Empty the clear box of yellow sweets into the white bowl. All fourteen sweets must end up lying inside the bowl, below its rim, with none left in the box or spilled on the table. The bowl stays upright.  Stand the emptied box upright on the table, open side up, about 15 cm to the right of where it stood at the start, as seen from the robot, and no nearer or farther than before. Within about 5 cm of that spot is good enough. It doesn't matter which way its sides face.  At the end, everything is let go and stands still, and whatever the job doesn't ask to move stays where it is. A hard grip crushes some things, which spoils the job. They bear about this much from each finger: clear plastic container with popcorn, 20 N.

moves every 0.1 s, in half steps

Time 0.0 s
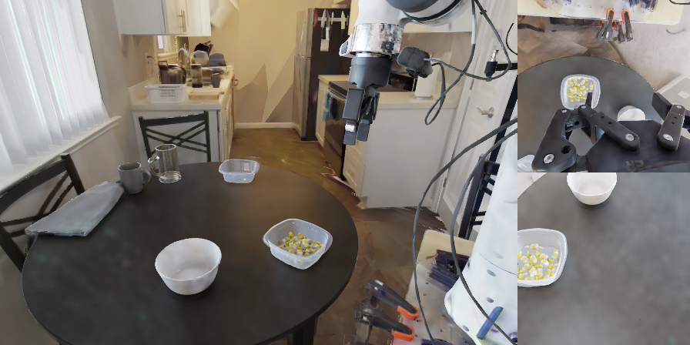C524 R549550396489598485445482418088e643465326

R494510501502500500460
R489520505501500498460
R474548510507500494460
R459572516512502491466
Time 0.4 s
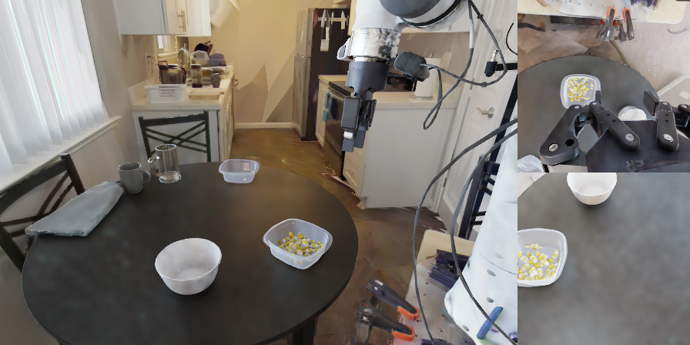C524 R547554397490599487445483418062e641463327

R446602517519502485476
R441624518526504479485
R443636518531504474494
R444642515536504471500
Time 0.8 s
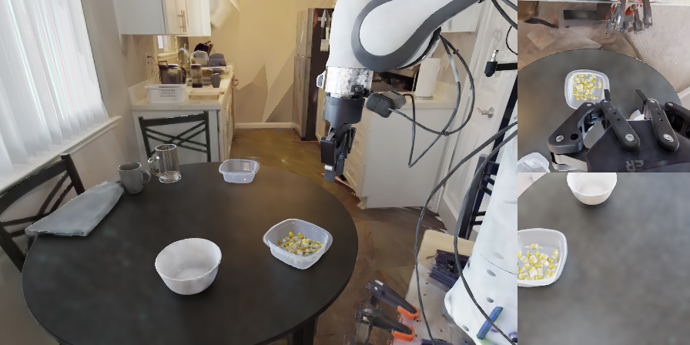C524 R539570399498600500443499418042e628457334

R449638512538502468500
R453632511540502468500
R460622512539496472500
R462612511538488477500
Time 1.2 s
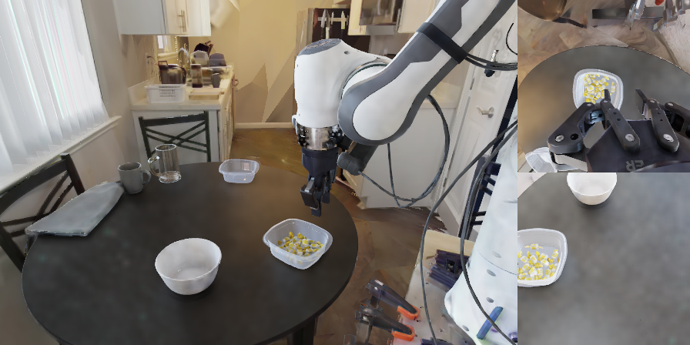C524 R535589399514597522447526420042e607452342

R463598511535480483500
R465588508532474486500
R468576505529468491500
R470568505525466494500
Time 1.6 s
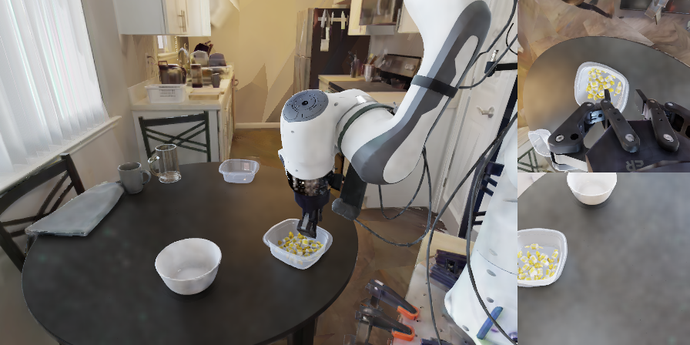C524 R532602399518589542463545419042e591453352

R474562504523462494500
R478558503521462495500
R483554506521460495500
R483550506524460496500
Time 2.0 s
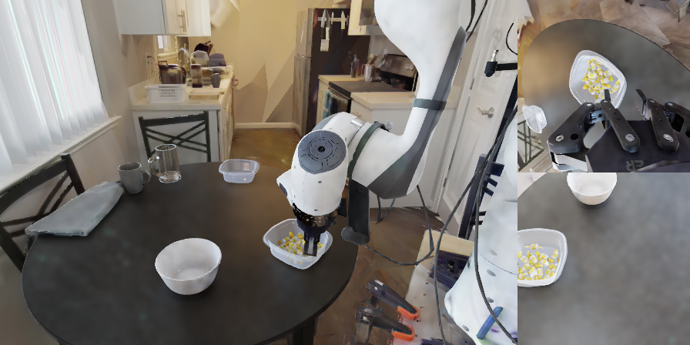C524 R531611399510583554482555419042e582456360

R485546506522464497500
R484542502520466497500
R486538501518472498500
R486534503516476498500
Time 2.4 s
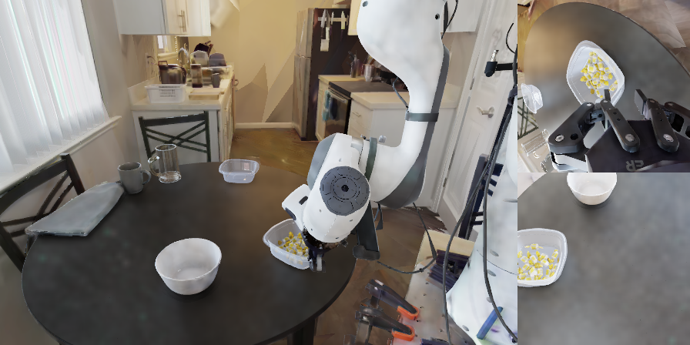C524 R532617399502578563498563422042e575459366

R488526503513484501500
R489522505511488502500
R487512505507494503500
R487506505505496503500
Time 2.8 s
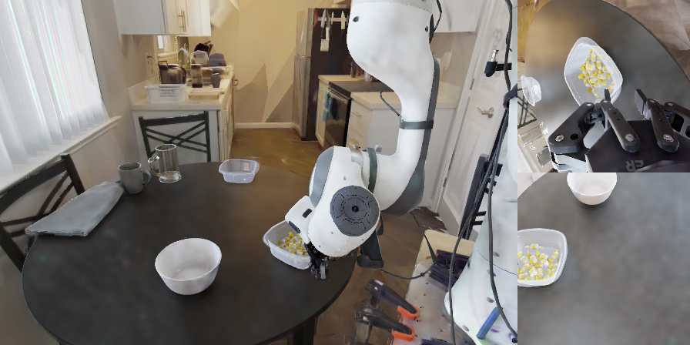C524 R532621399499576565503565424042e571462369

R485500506
R487496507
R489496507
R489496507
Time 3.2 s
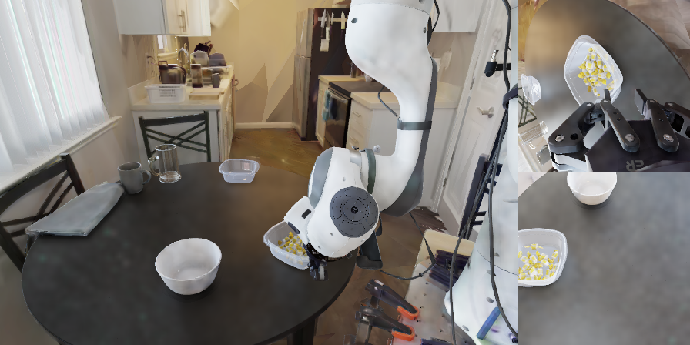C524 R531621399499575566503566425042e570462369

R491498504
R495498503
hold
hold
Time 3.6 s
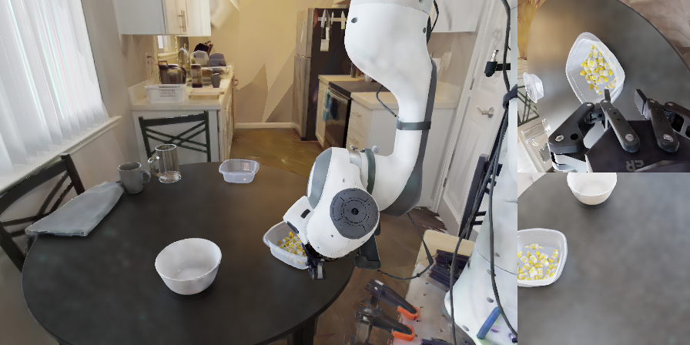C524 R530621400497574567503567426042e570462369

hold
hold
R498514509500504500494
R494526516500508500494
R493544530500512498500
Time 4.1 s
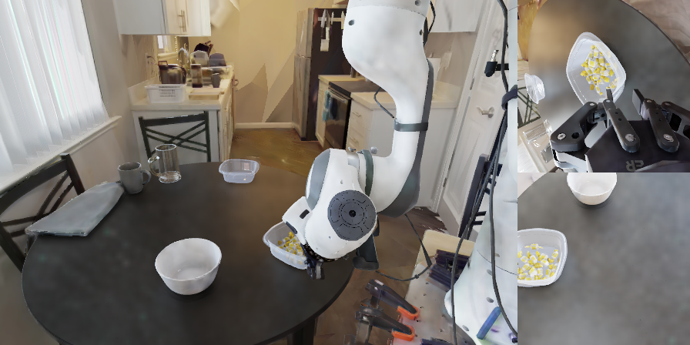C524 R530621401498574567501567426036e569463370

R495556538498514499500
R497560540498514499500
R499548529498512499500
R500542525498508499500
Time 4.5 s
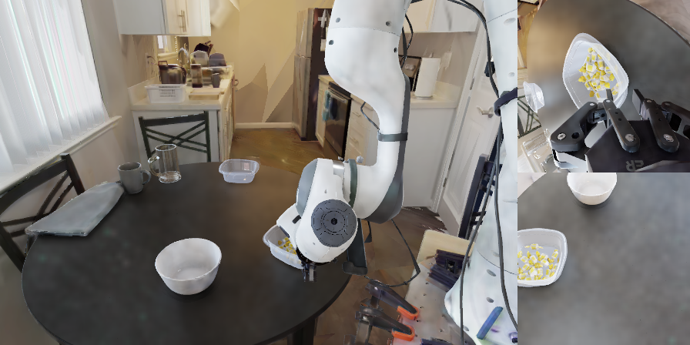C524 R529628406502574567497567426036e563469377

R501534520
R501528522
R503524520
R505522519
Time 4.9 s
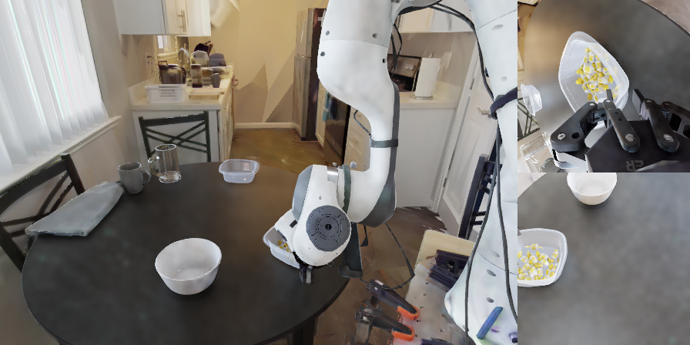C524 R529632409503574567496567426036e560472380

R504518516
R506518515
R506516515
R506516515
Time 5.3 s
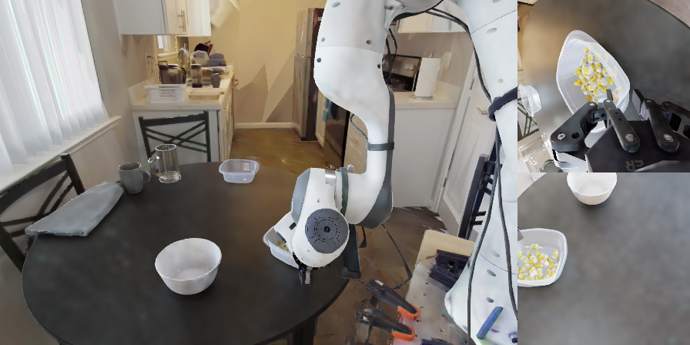C524 R529634411503574567496567426036e559474382

R505510513
R506508509
R506504507
R505502505
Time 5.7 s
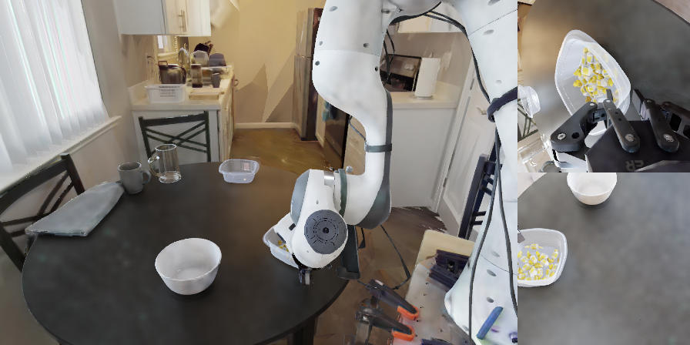C524 R529635411503574567496567426036e559475383

R505500505
R505500505
R505500503
hold
hold
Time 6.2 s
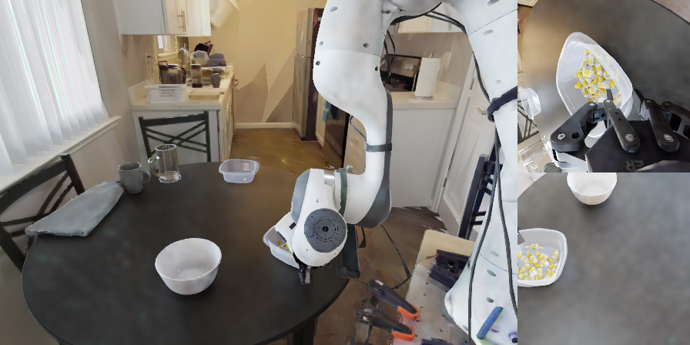C524 R529635412504574567495567426036e559475383

hold
R499500496
R499500496
R499500496
R499500496
hold
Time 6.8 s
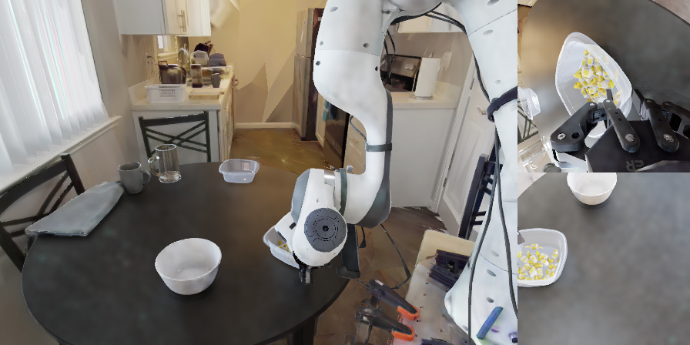C524 R529636412504574567495567426036e559475383

hold
hold
hold
R500498500500500500495
R500498500500500500495
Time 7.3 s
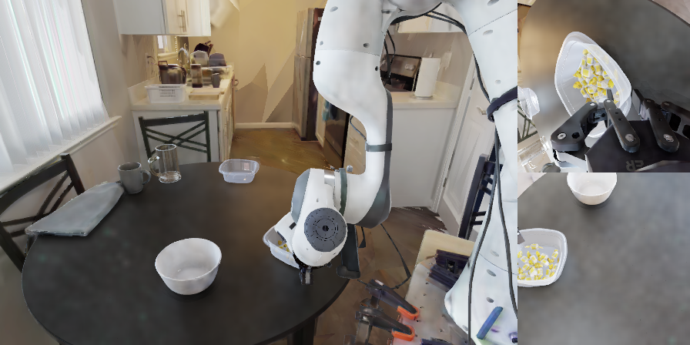C524 R529636412504574567496567426033e559475383

hold
R500500500
R500500500500500500495
R500500500500500500495
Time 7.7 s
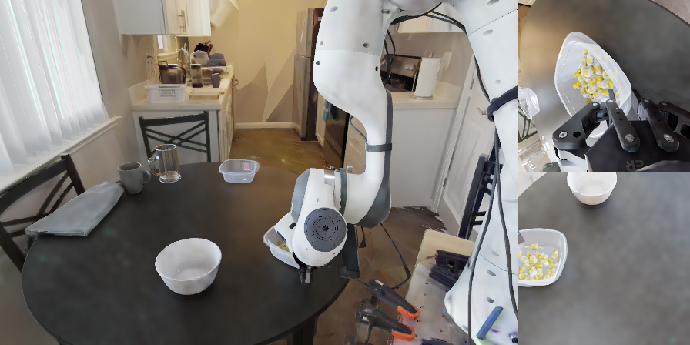C524 R529636412504575567496567426028e559475383

hold
R500500502
R500500502500500500495
R500500502500500500495
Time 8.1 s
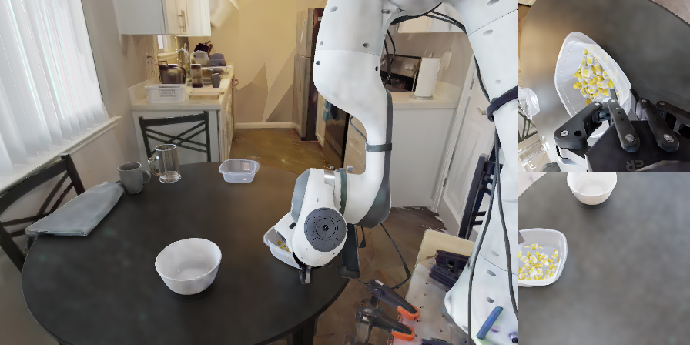C524 R529636412504575567496567426023e559475383

hold
hold
R500500502500500500494
R500500502500500500494
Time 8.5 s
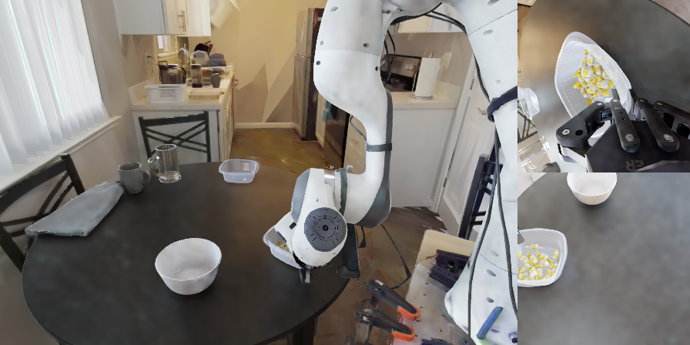C524 R529636412504575567496567426017e559475383

hold
hold
hold
hold
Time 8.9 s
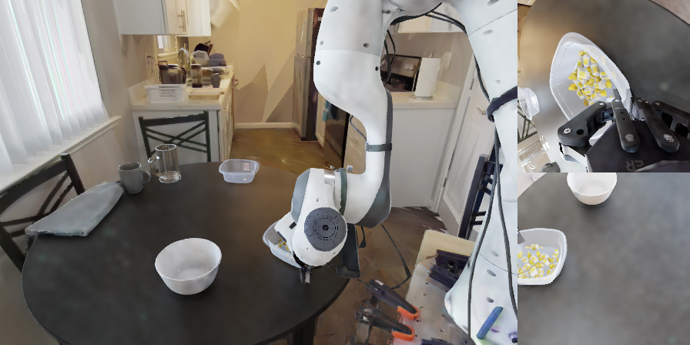C524 R529636412504575566496567425015e559475383

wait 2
R500494502
R500486500
R491464498
R484444494498504500500
R461420485498516500500
R440404473498524500500
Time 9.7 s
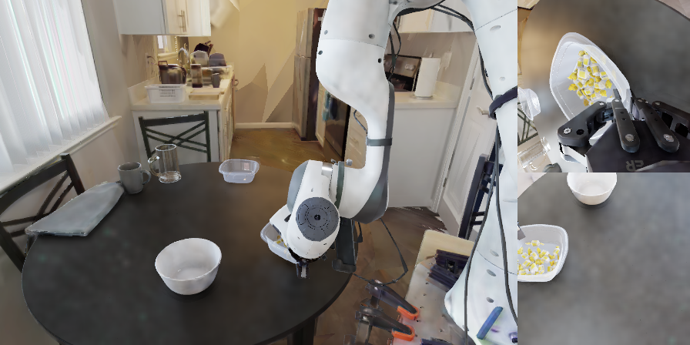C524 R526631411507576565493565425015e562471381

R413396463492530502500
R395396455484534504500
R386400451479536505500
R381408450476536504500
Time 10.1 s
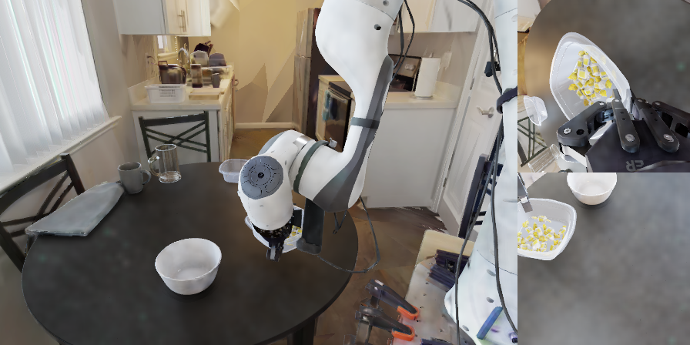C524 R511616406516581557478559422015e566466374

R381418448474536504500
R383424448472538505500
R382432446472536503500
R382436444470536503500
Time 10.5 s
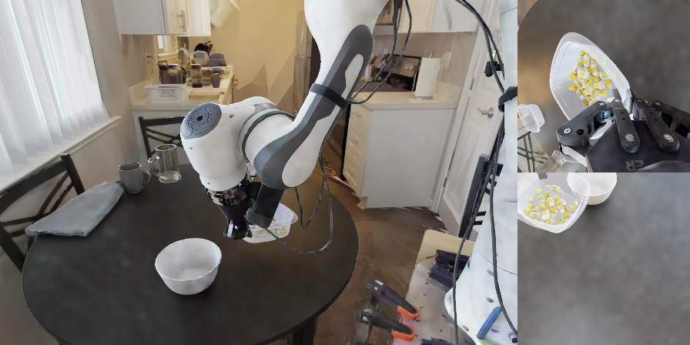C524 R492603400520589542461546420015e567464371

R378444438468532504500
R375452433466530504500
R373460425463526507500
R373462417461524507500
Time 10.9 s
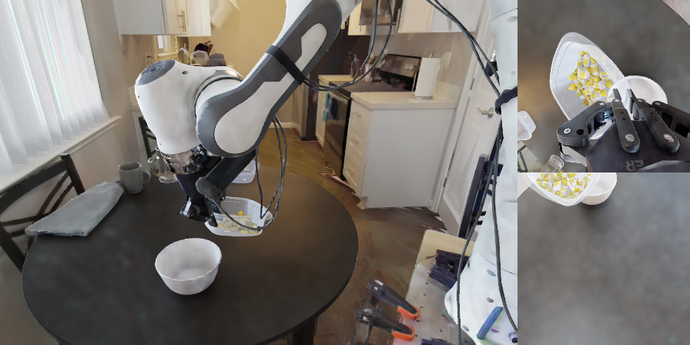C524 R473592394517595526448531421015e564467373

R375464408457516510500
R375464400453510511500
R381468399451504512500
R388470401450502514500
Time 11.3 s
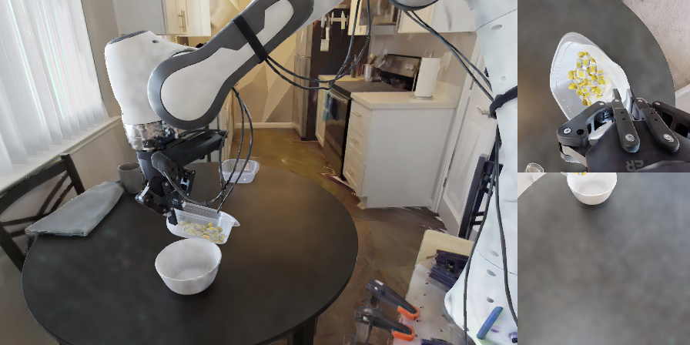C524 R454585384508600506442510419015e559471376

R403480414450502514500
R416488425452500514500
R432496440456500513500
R442502448460500512500
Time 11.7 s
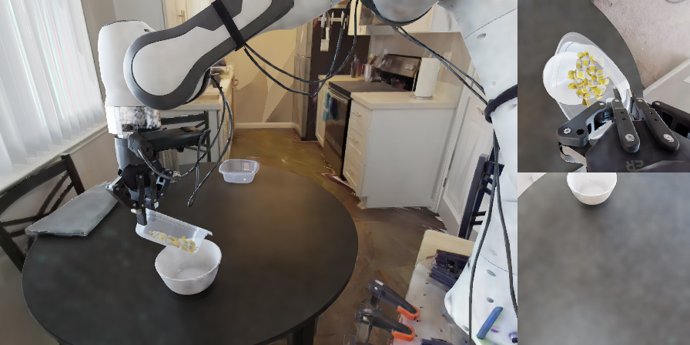C524 R443582377499599487442489419015e556476381

R456504455465500508500
R467506456469500507500
R476504458474500504500
R482504459478500503500
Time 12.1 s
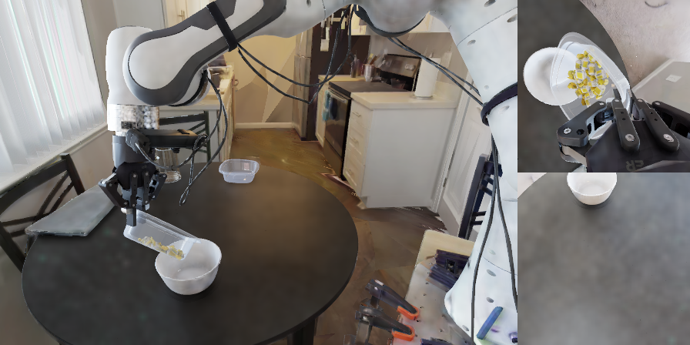C524 R439582376494597477443478421015e555479384

R489502462484500500500
R493502461487500499500
R495502462489500498500
R495502462489500498500
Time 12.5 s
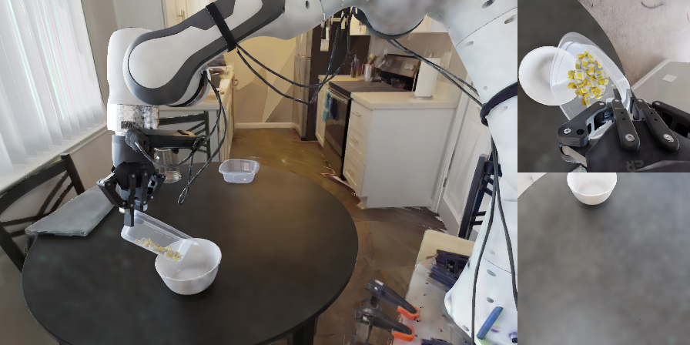C524 R438582375493597475444476421015e555479385

R496502464489500498500
R497502472491500498500
R498502482493500497500
R500502492
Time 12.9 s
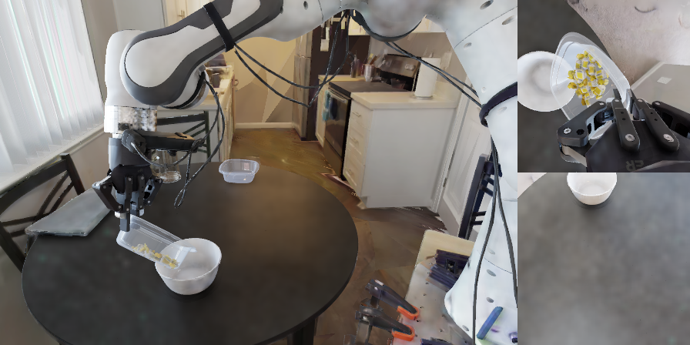C524 R437582372494595471444473422015e555480386

hold
hold
hold
hold
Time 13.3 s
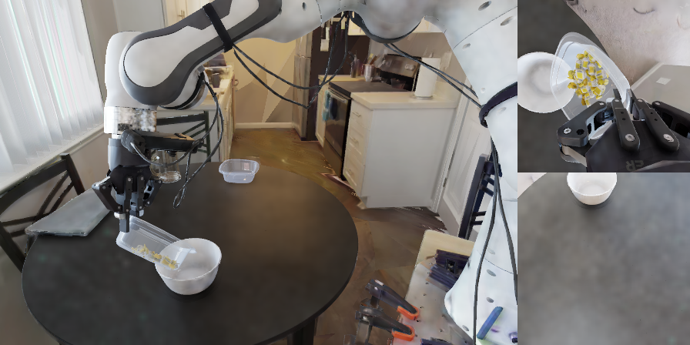C524 R437583372494595470443472422015e554481386

hold
hold
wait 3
R503498505499502502500
R504496507495502503500
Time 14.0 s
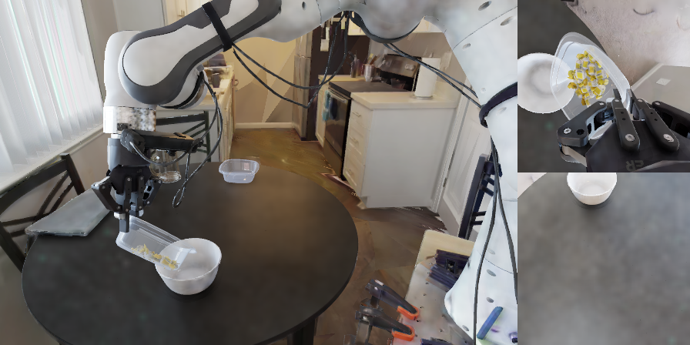C524 R437582371494595470443472423015e555481386

R510490518486500510500
R517486527477500514500
R526486539468502520500
R531490544461502526500
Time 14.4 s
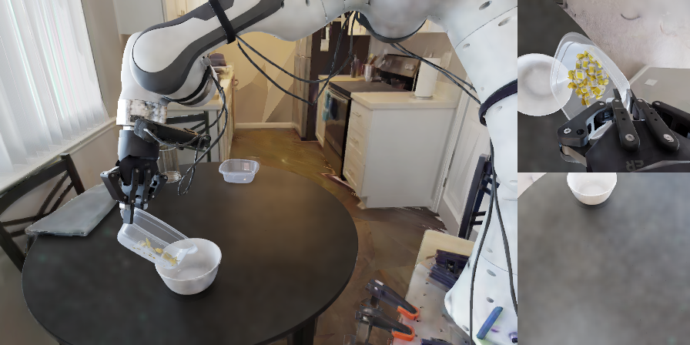C524 R439579375489590458445459427015e558481391

R532496548459502528500
R531500546459502528500
R528504539463502525500
R522504534465502525500
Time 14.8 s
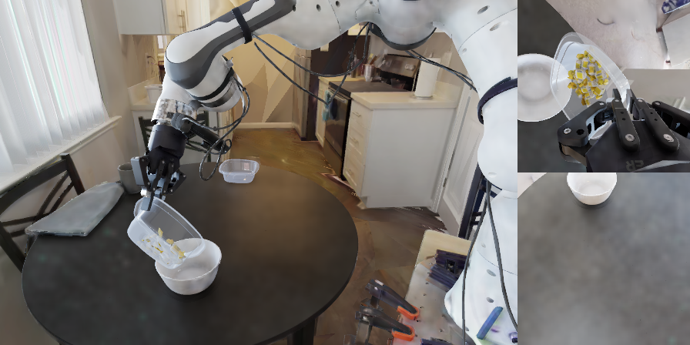C524 R444579383479578440451439437015e567483401

R519504526468502522500
R516502523470502520500
R518502523472502519500
R520500524473502517500
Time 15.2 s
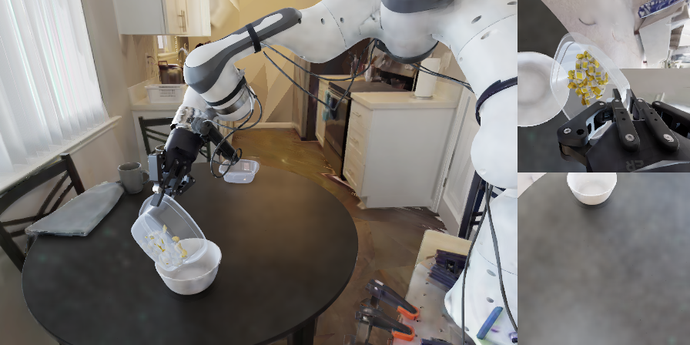C524 R447580388472566430457426448015e572489409

R523500527473502517500
R523498529471502517500
R522498532471500517500
R519498535471500517500
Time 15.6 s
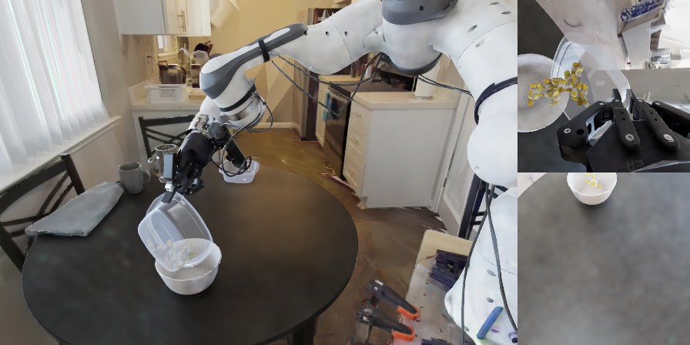C524 R451581393468554422463417458015e577495416

R515500538471502517500
R513500538469502518500
R515502538469502518500
R515504538469502518500
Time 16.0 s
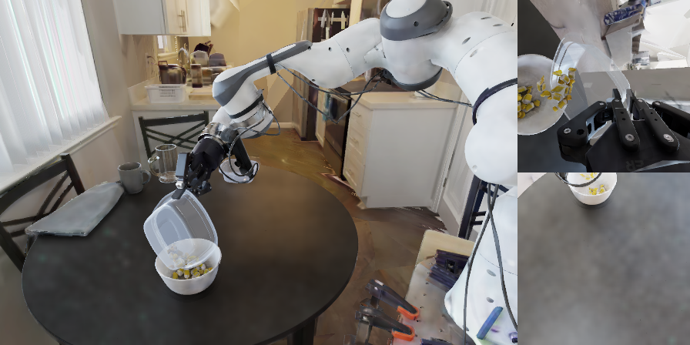C524 R454582399464540416469410470015e581503421

R516506539471502517500
R513506538473502517500
R509504531479502513500
R506504527482502510500
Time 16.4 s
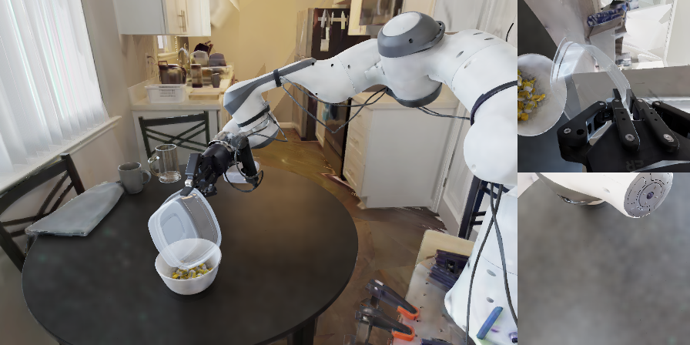C524 R457583404462527412476405482015e583512425

R505504521485502508500
R505502519487502507500
R507504519489500507500
R508504517491500506500
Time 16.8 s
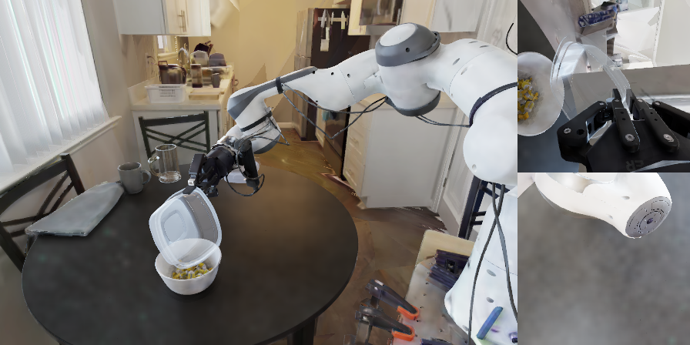C524 R458583406461520410480403488015e584517427

R508506517491502504500
R510508516491502504500
R509506512493502504500
R506506509
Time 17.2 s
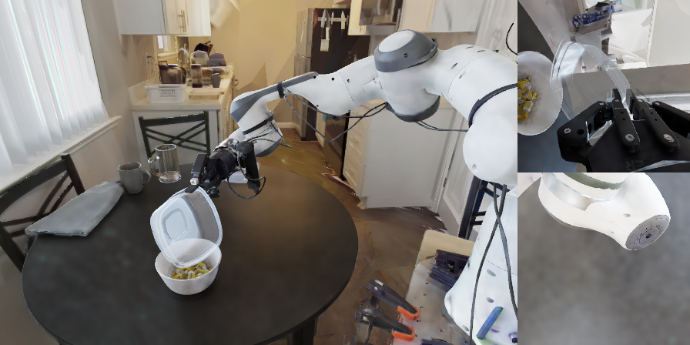C524 R458584408460515410482402491015e584520427

R504506507
R503504503
R503502503
R502502501
R504502501
R504504501
R504504501
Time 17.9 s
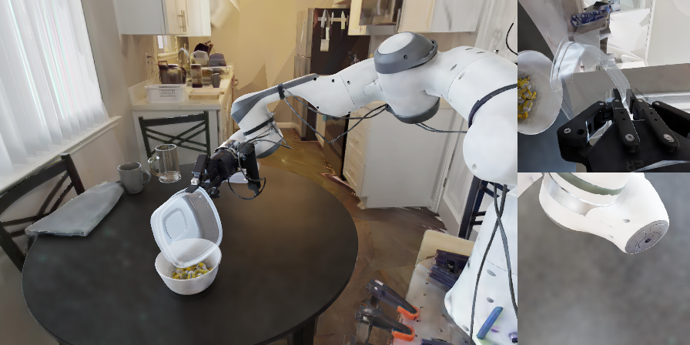C524 R458584409459514410483402492015e585521427

R504502501
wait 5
R504494499505498497500
R506486501507500494500
R515470505518498490500
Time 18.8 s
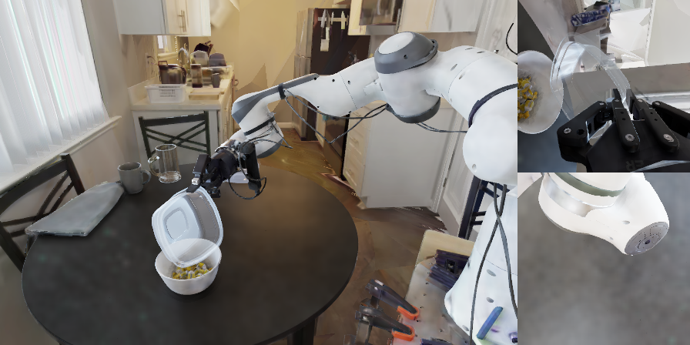C524 R459584409459515410483402492015e585519427

R524454507529498483500
R538444512540500476500
R549442515548500470500
R561454516555500464500
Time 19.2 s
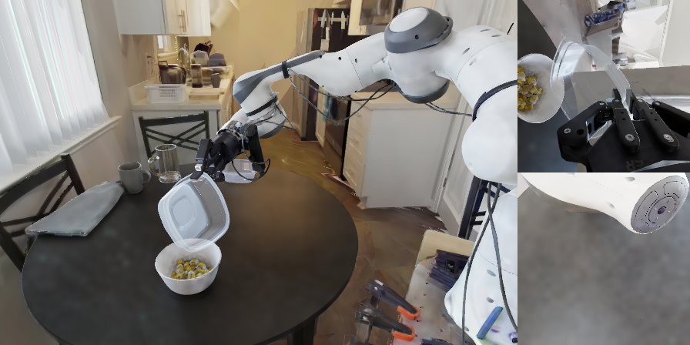C524 R462575412462529412477405479015e587506424

R572470518559500463500
R579486520559502463500
R584500523559502463500
R589514528560502465500
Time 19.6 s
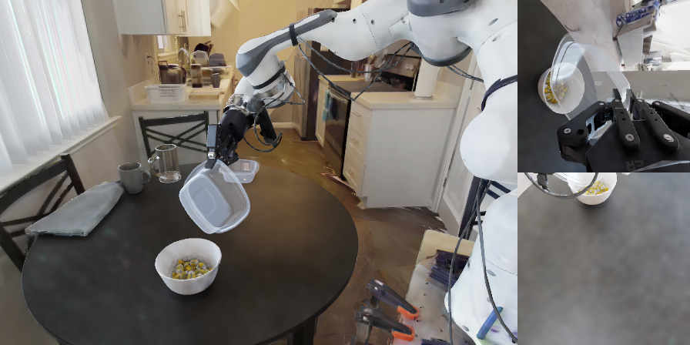C524 R472570415468554422464417457015e591488416

R592522534560502465500
R595532537560504465500
R598538540560504465500
R598544540560504467500
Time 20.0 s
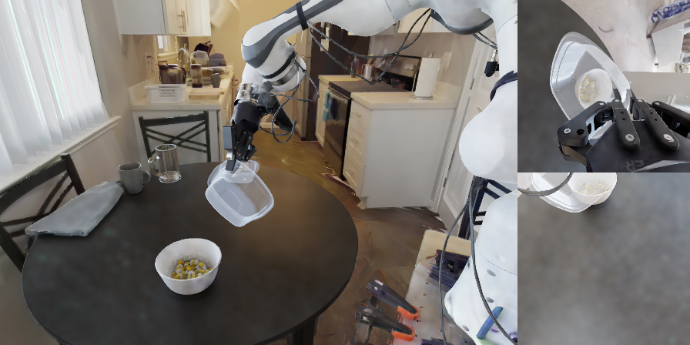C524 R484574420477575438454435439015e593475405

R598546542560502467500
R575534531547502474500
R571536532546502477500
R572540534548502476500
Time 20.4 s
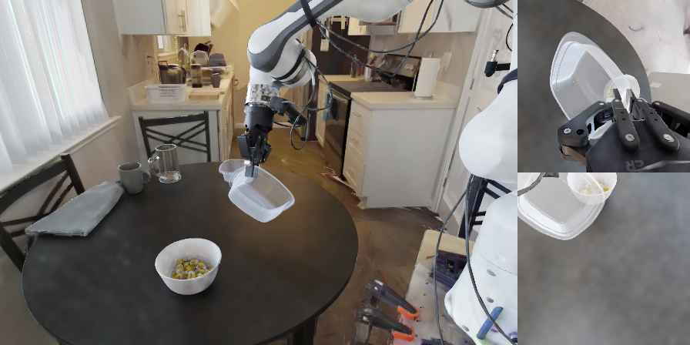C524 R496580425487588454447454428015e593466395

R559538531542500480500
R561542531542500480500
R561544533546500479500
R552538529541500482500
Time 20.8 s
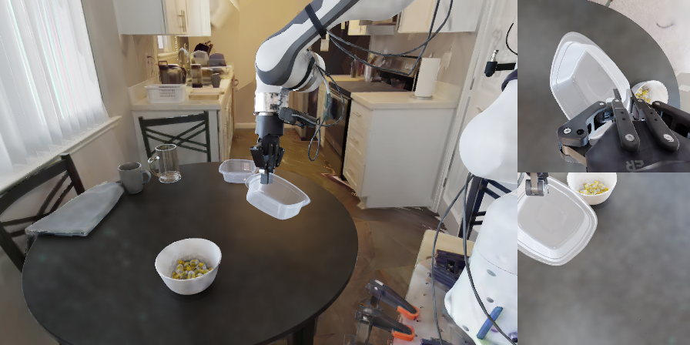C524 R506587429495595469443472423015e592463389

R554542528542498480500
R556546530546498479500
R545540526541498482500
R545544524541498484500
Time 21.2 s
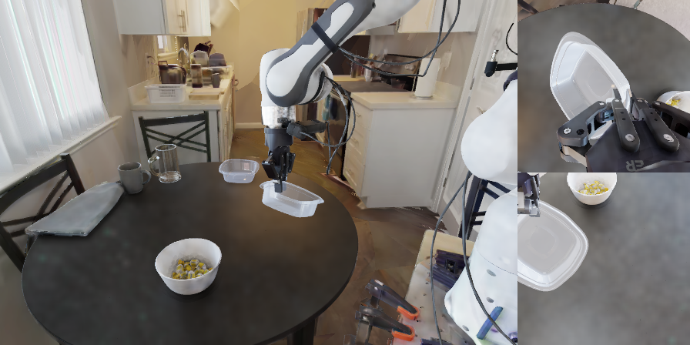C524 R516594433506599485441492420015e590461385

R545548526543498484500
R537540524540496486500
R536546520539496484500
R536550522541496484500
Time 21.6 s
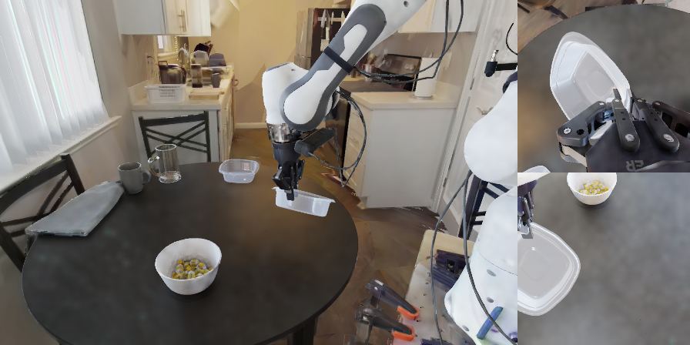C524 R525602438516599503442512420015e589461384

R525544517538496489500
R520554514538496489500
R520564514538494489500
R508556508531494491500
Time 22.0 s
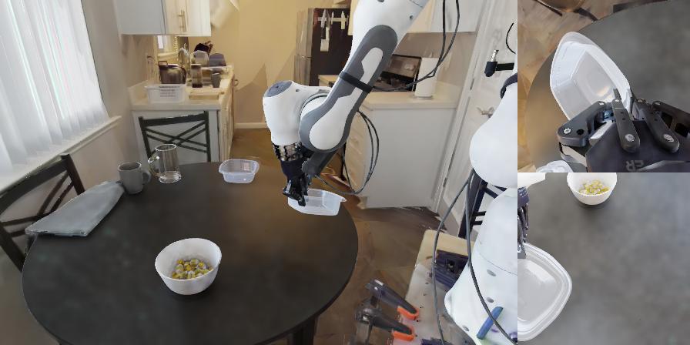C524 R534609442527594522444534424015e585462385

R506568507531494491500
R506576509535494490500
R501564506531494491500
R499570504530494489500
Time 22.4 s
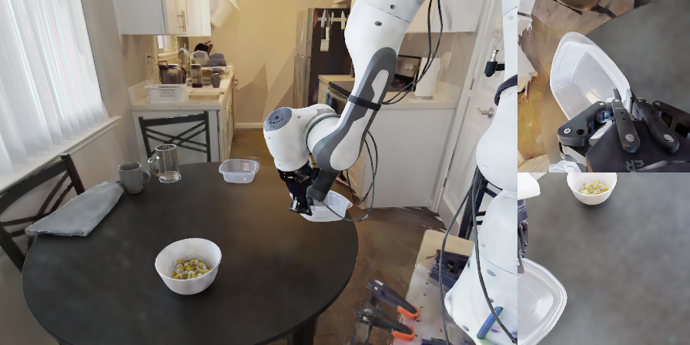C524 R539617444534587536448549430015e580466389

R495570505530494489500
R490564511529494491500
R481566507521494495500
R477562506514494499500
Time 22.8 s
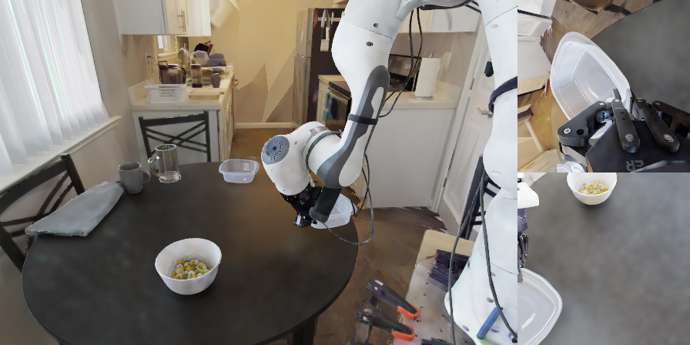C524 R543625444540579546452561437015e574472393

R473556506509494502500
R472548505505494503500
R472542503505494503500
R471536501505492503500
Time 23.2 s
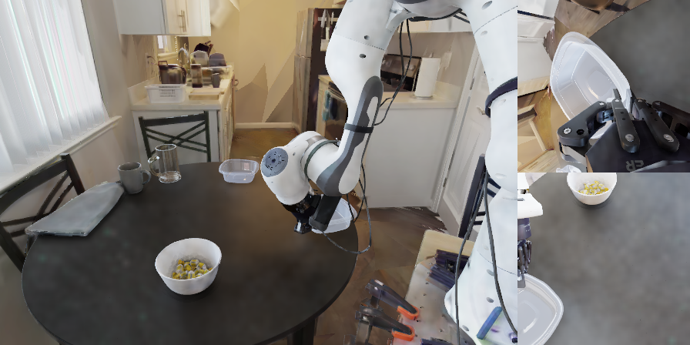C524 R544630446541578547452563438015e571476396

R470536497505492505500
R468536495503492505500
R470536495503492505500
R468532495501492506500
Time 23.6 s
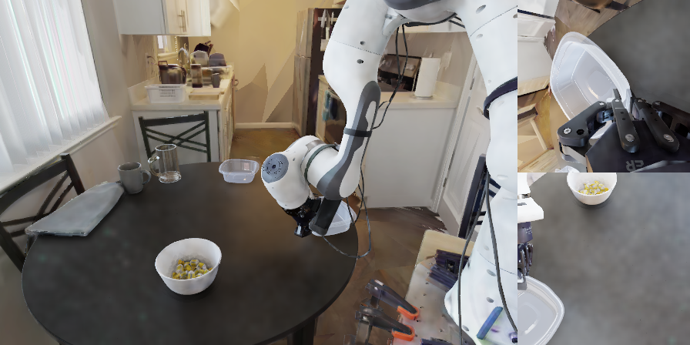C524 R544633446541577548453563439015e570477398

R468526495501492506500
R468522493501494506500
R468518493501494506500
R467518491501492506500
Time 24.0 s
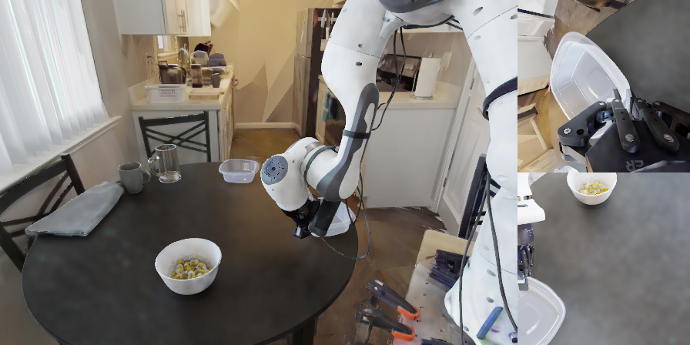C524 R543634446540577549453563439015e569479398

R471516492501494504500
R480514492
R488508495
R496504499
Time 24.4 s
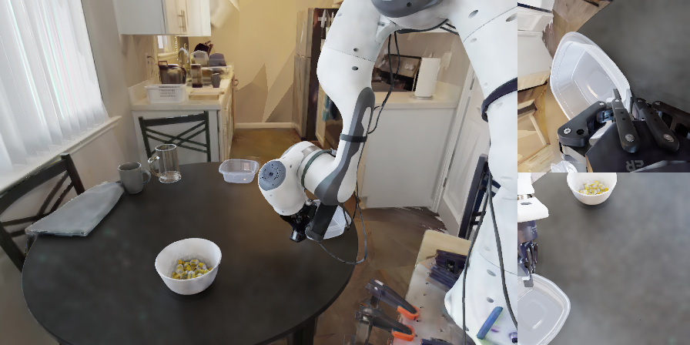C524 R540636445538577550454563438015e567480399

hold
hold
R501500498498500500531
R501500498498500500531
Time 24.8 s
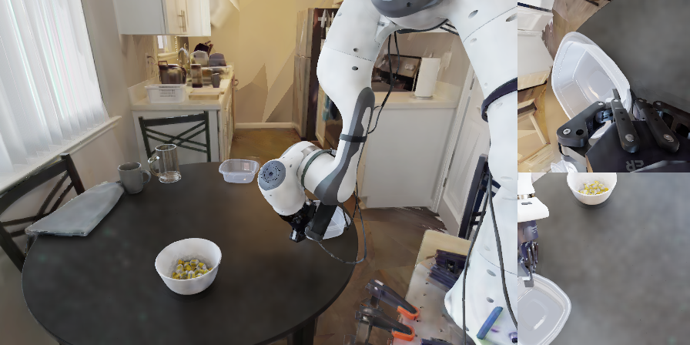C524 R540636445538578550453563438022e567480399

R501500498498500500529
R504500499500500500520
R504500499500500500511
hold
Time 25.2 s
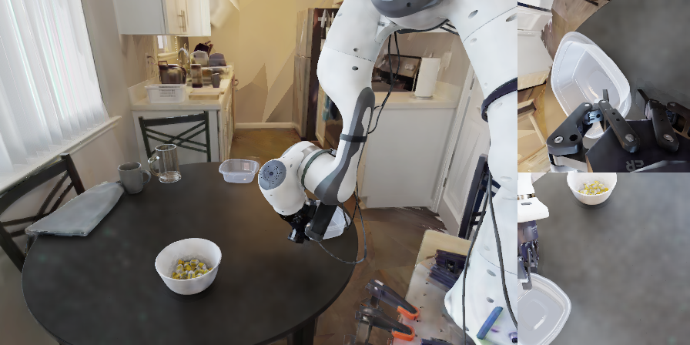C524 R540636446538578550453563438046e568480399

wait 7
R497488495
R491478490
R482450477
R478422466
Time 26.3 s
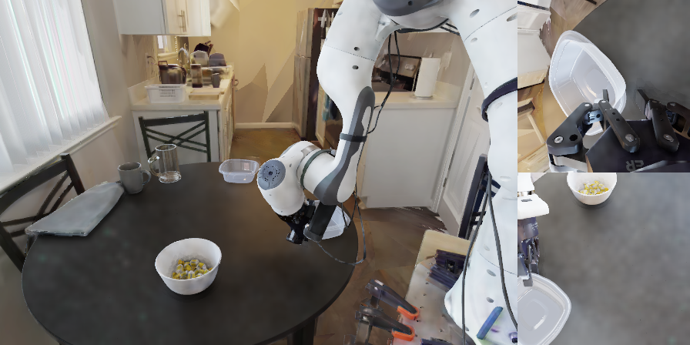C524 R538635443537579550453562437046e568479398

R479392462
R483372463
R493362471503500493500
R500362475503500493500
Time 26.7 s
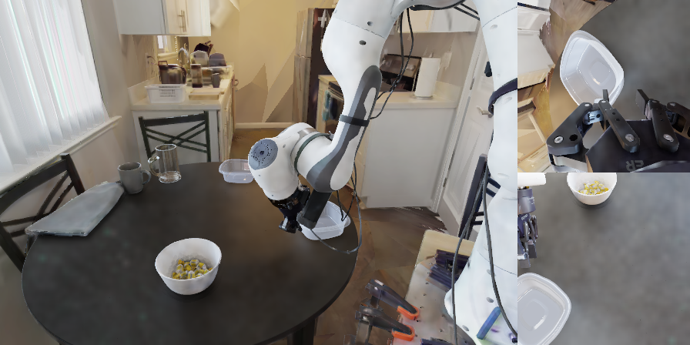C524 R532620439536579550451561438046e572470389

R508386480501500494500
R513410485501500494500
R516442488501500494500
R516464490499500494500
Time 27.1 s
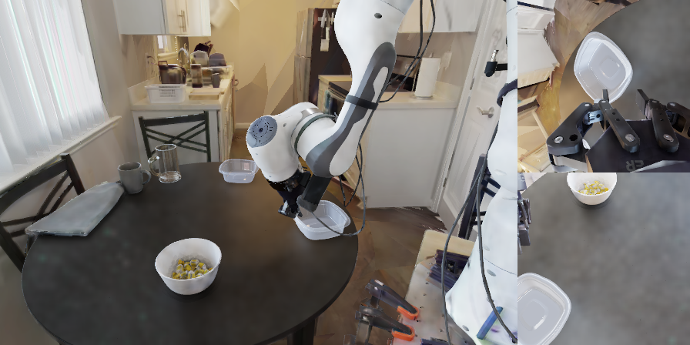C524 R532609438536578551451562438046e576463381

R514480490498500492500
R510486491497500495500
R509486494497500495500
R507486494499500494500
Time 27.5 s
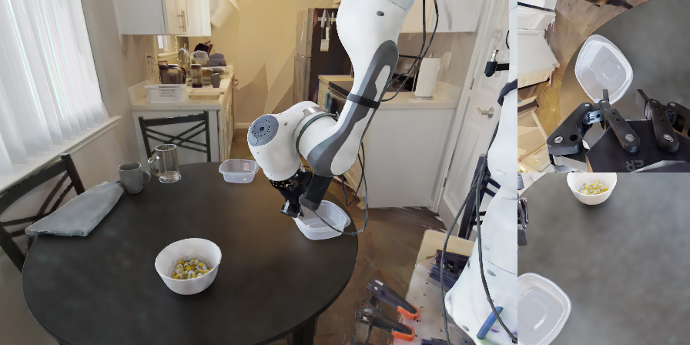C524 R533609437536579550452562438046e577463380

R505486497
R503488497
R501492496
R499496496
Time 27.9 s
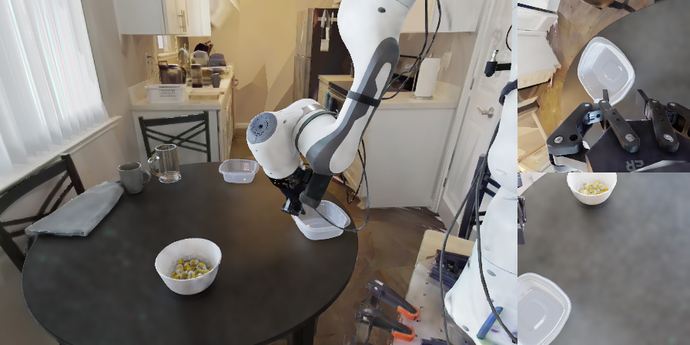C524 R534607437538578550453563438046e577462379

hold
hold
hold
hold
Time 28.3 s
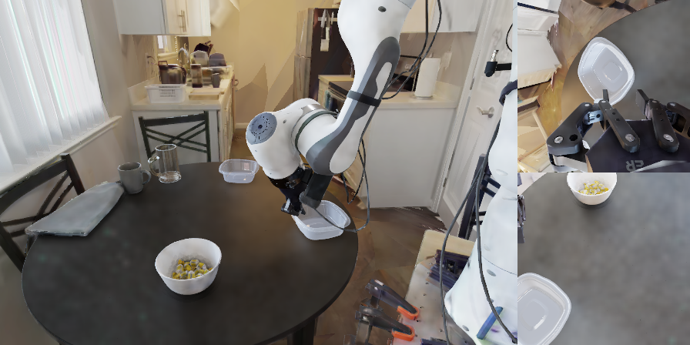C524 R534607436538578550454563438046e577462378

hold
hold
hold
hold
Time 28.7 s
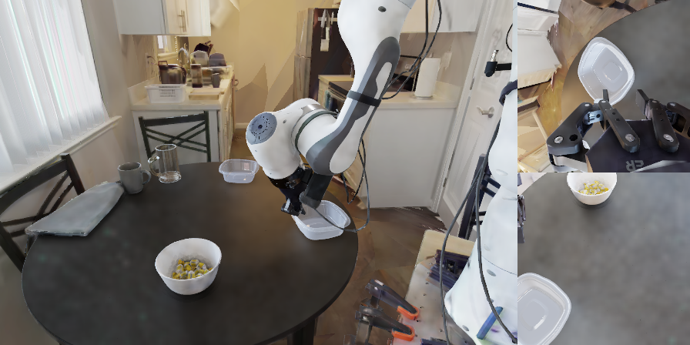C524 R534607436538578550454563438046e577462378

hold
hold
hold
hold
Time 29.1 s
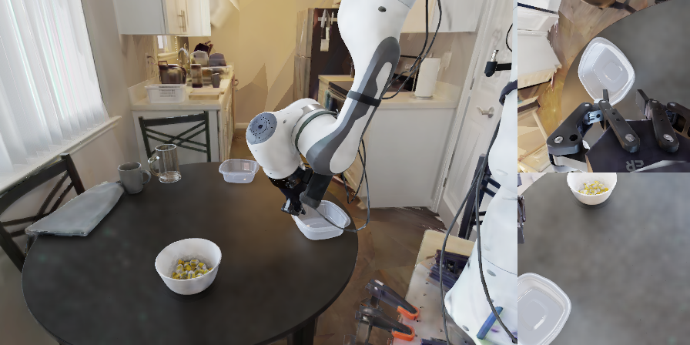C524 R534607436538578550454563438046e577462378

hold
hold
hold
hold
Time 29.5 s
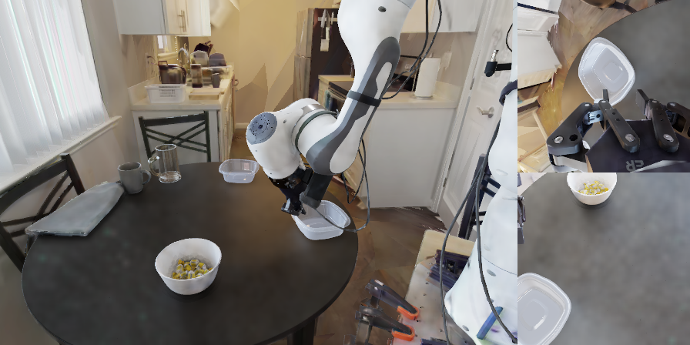C524 R534607436538578550454563438046e577462378

done
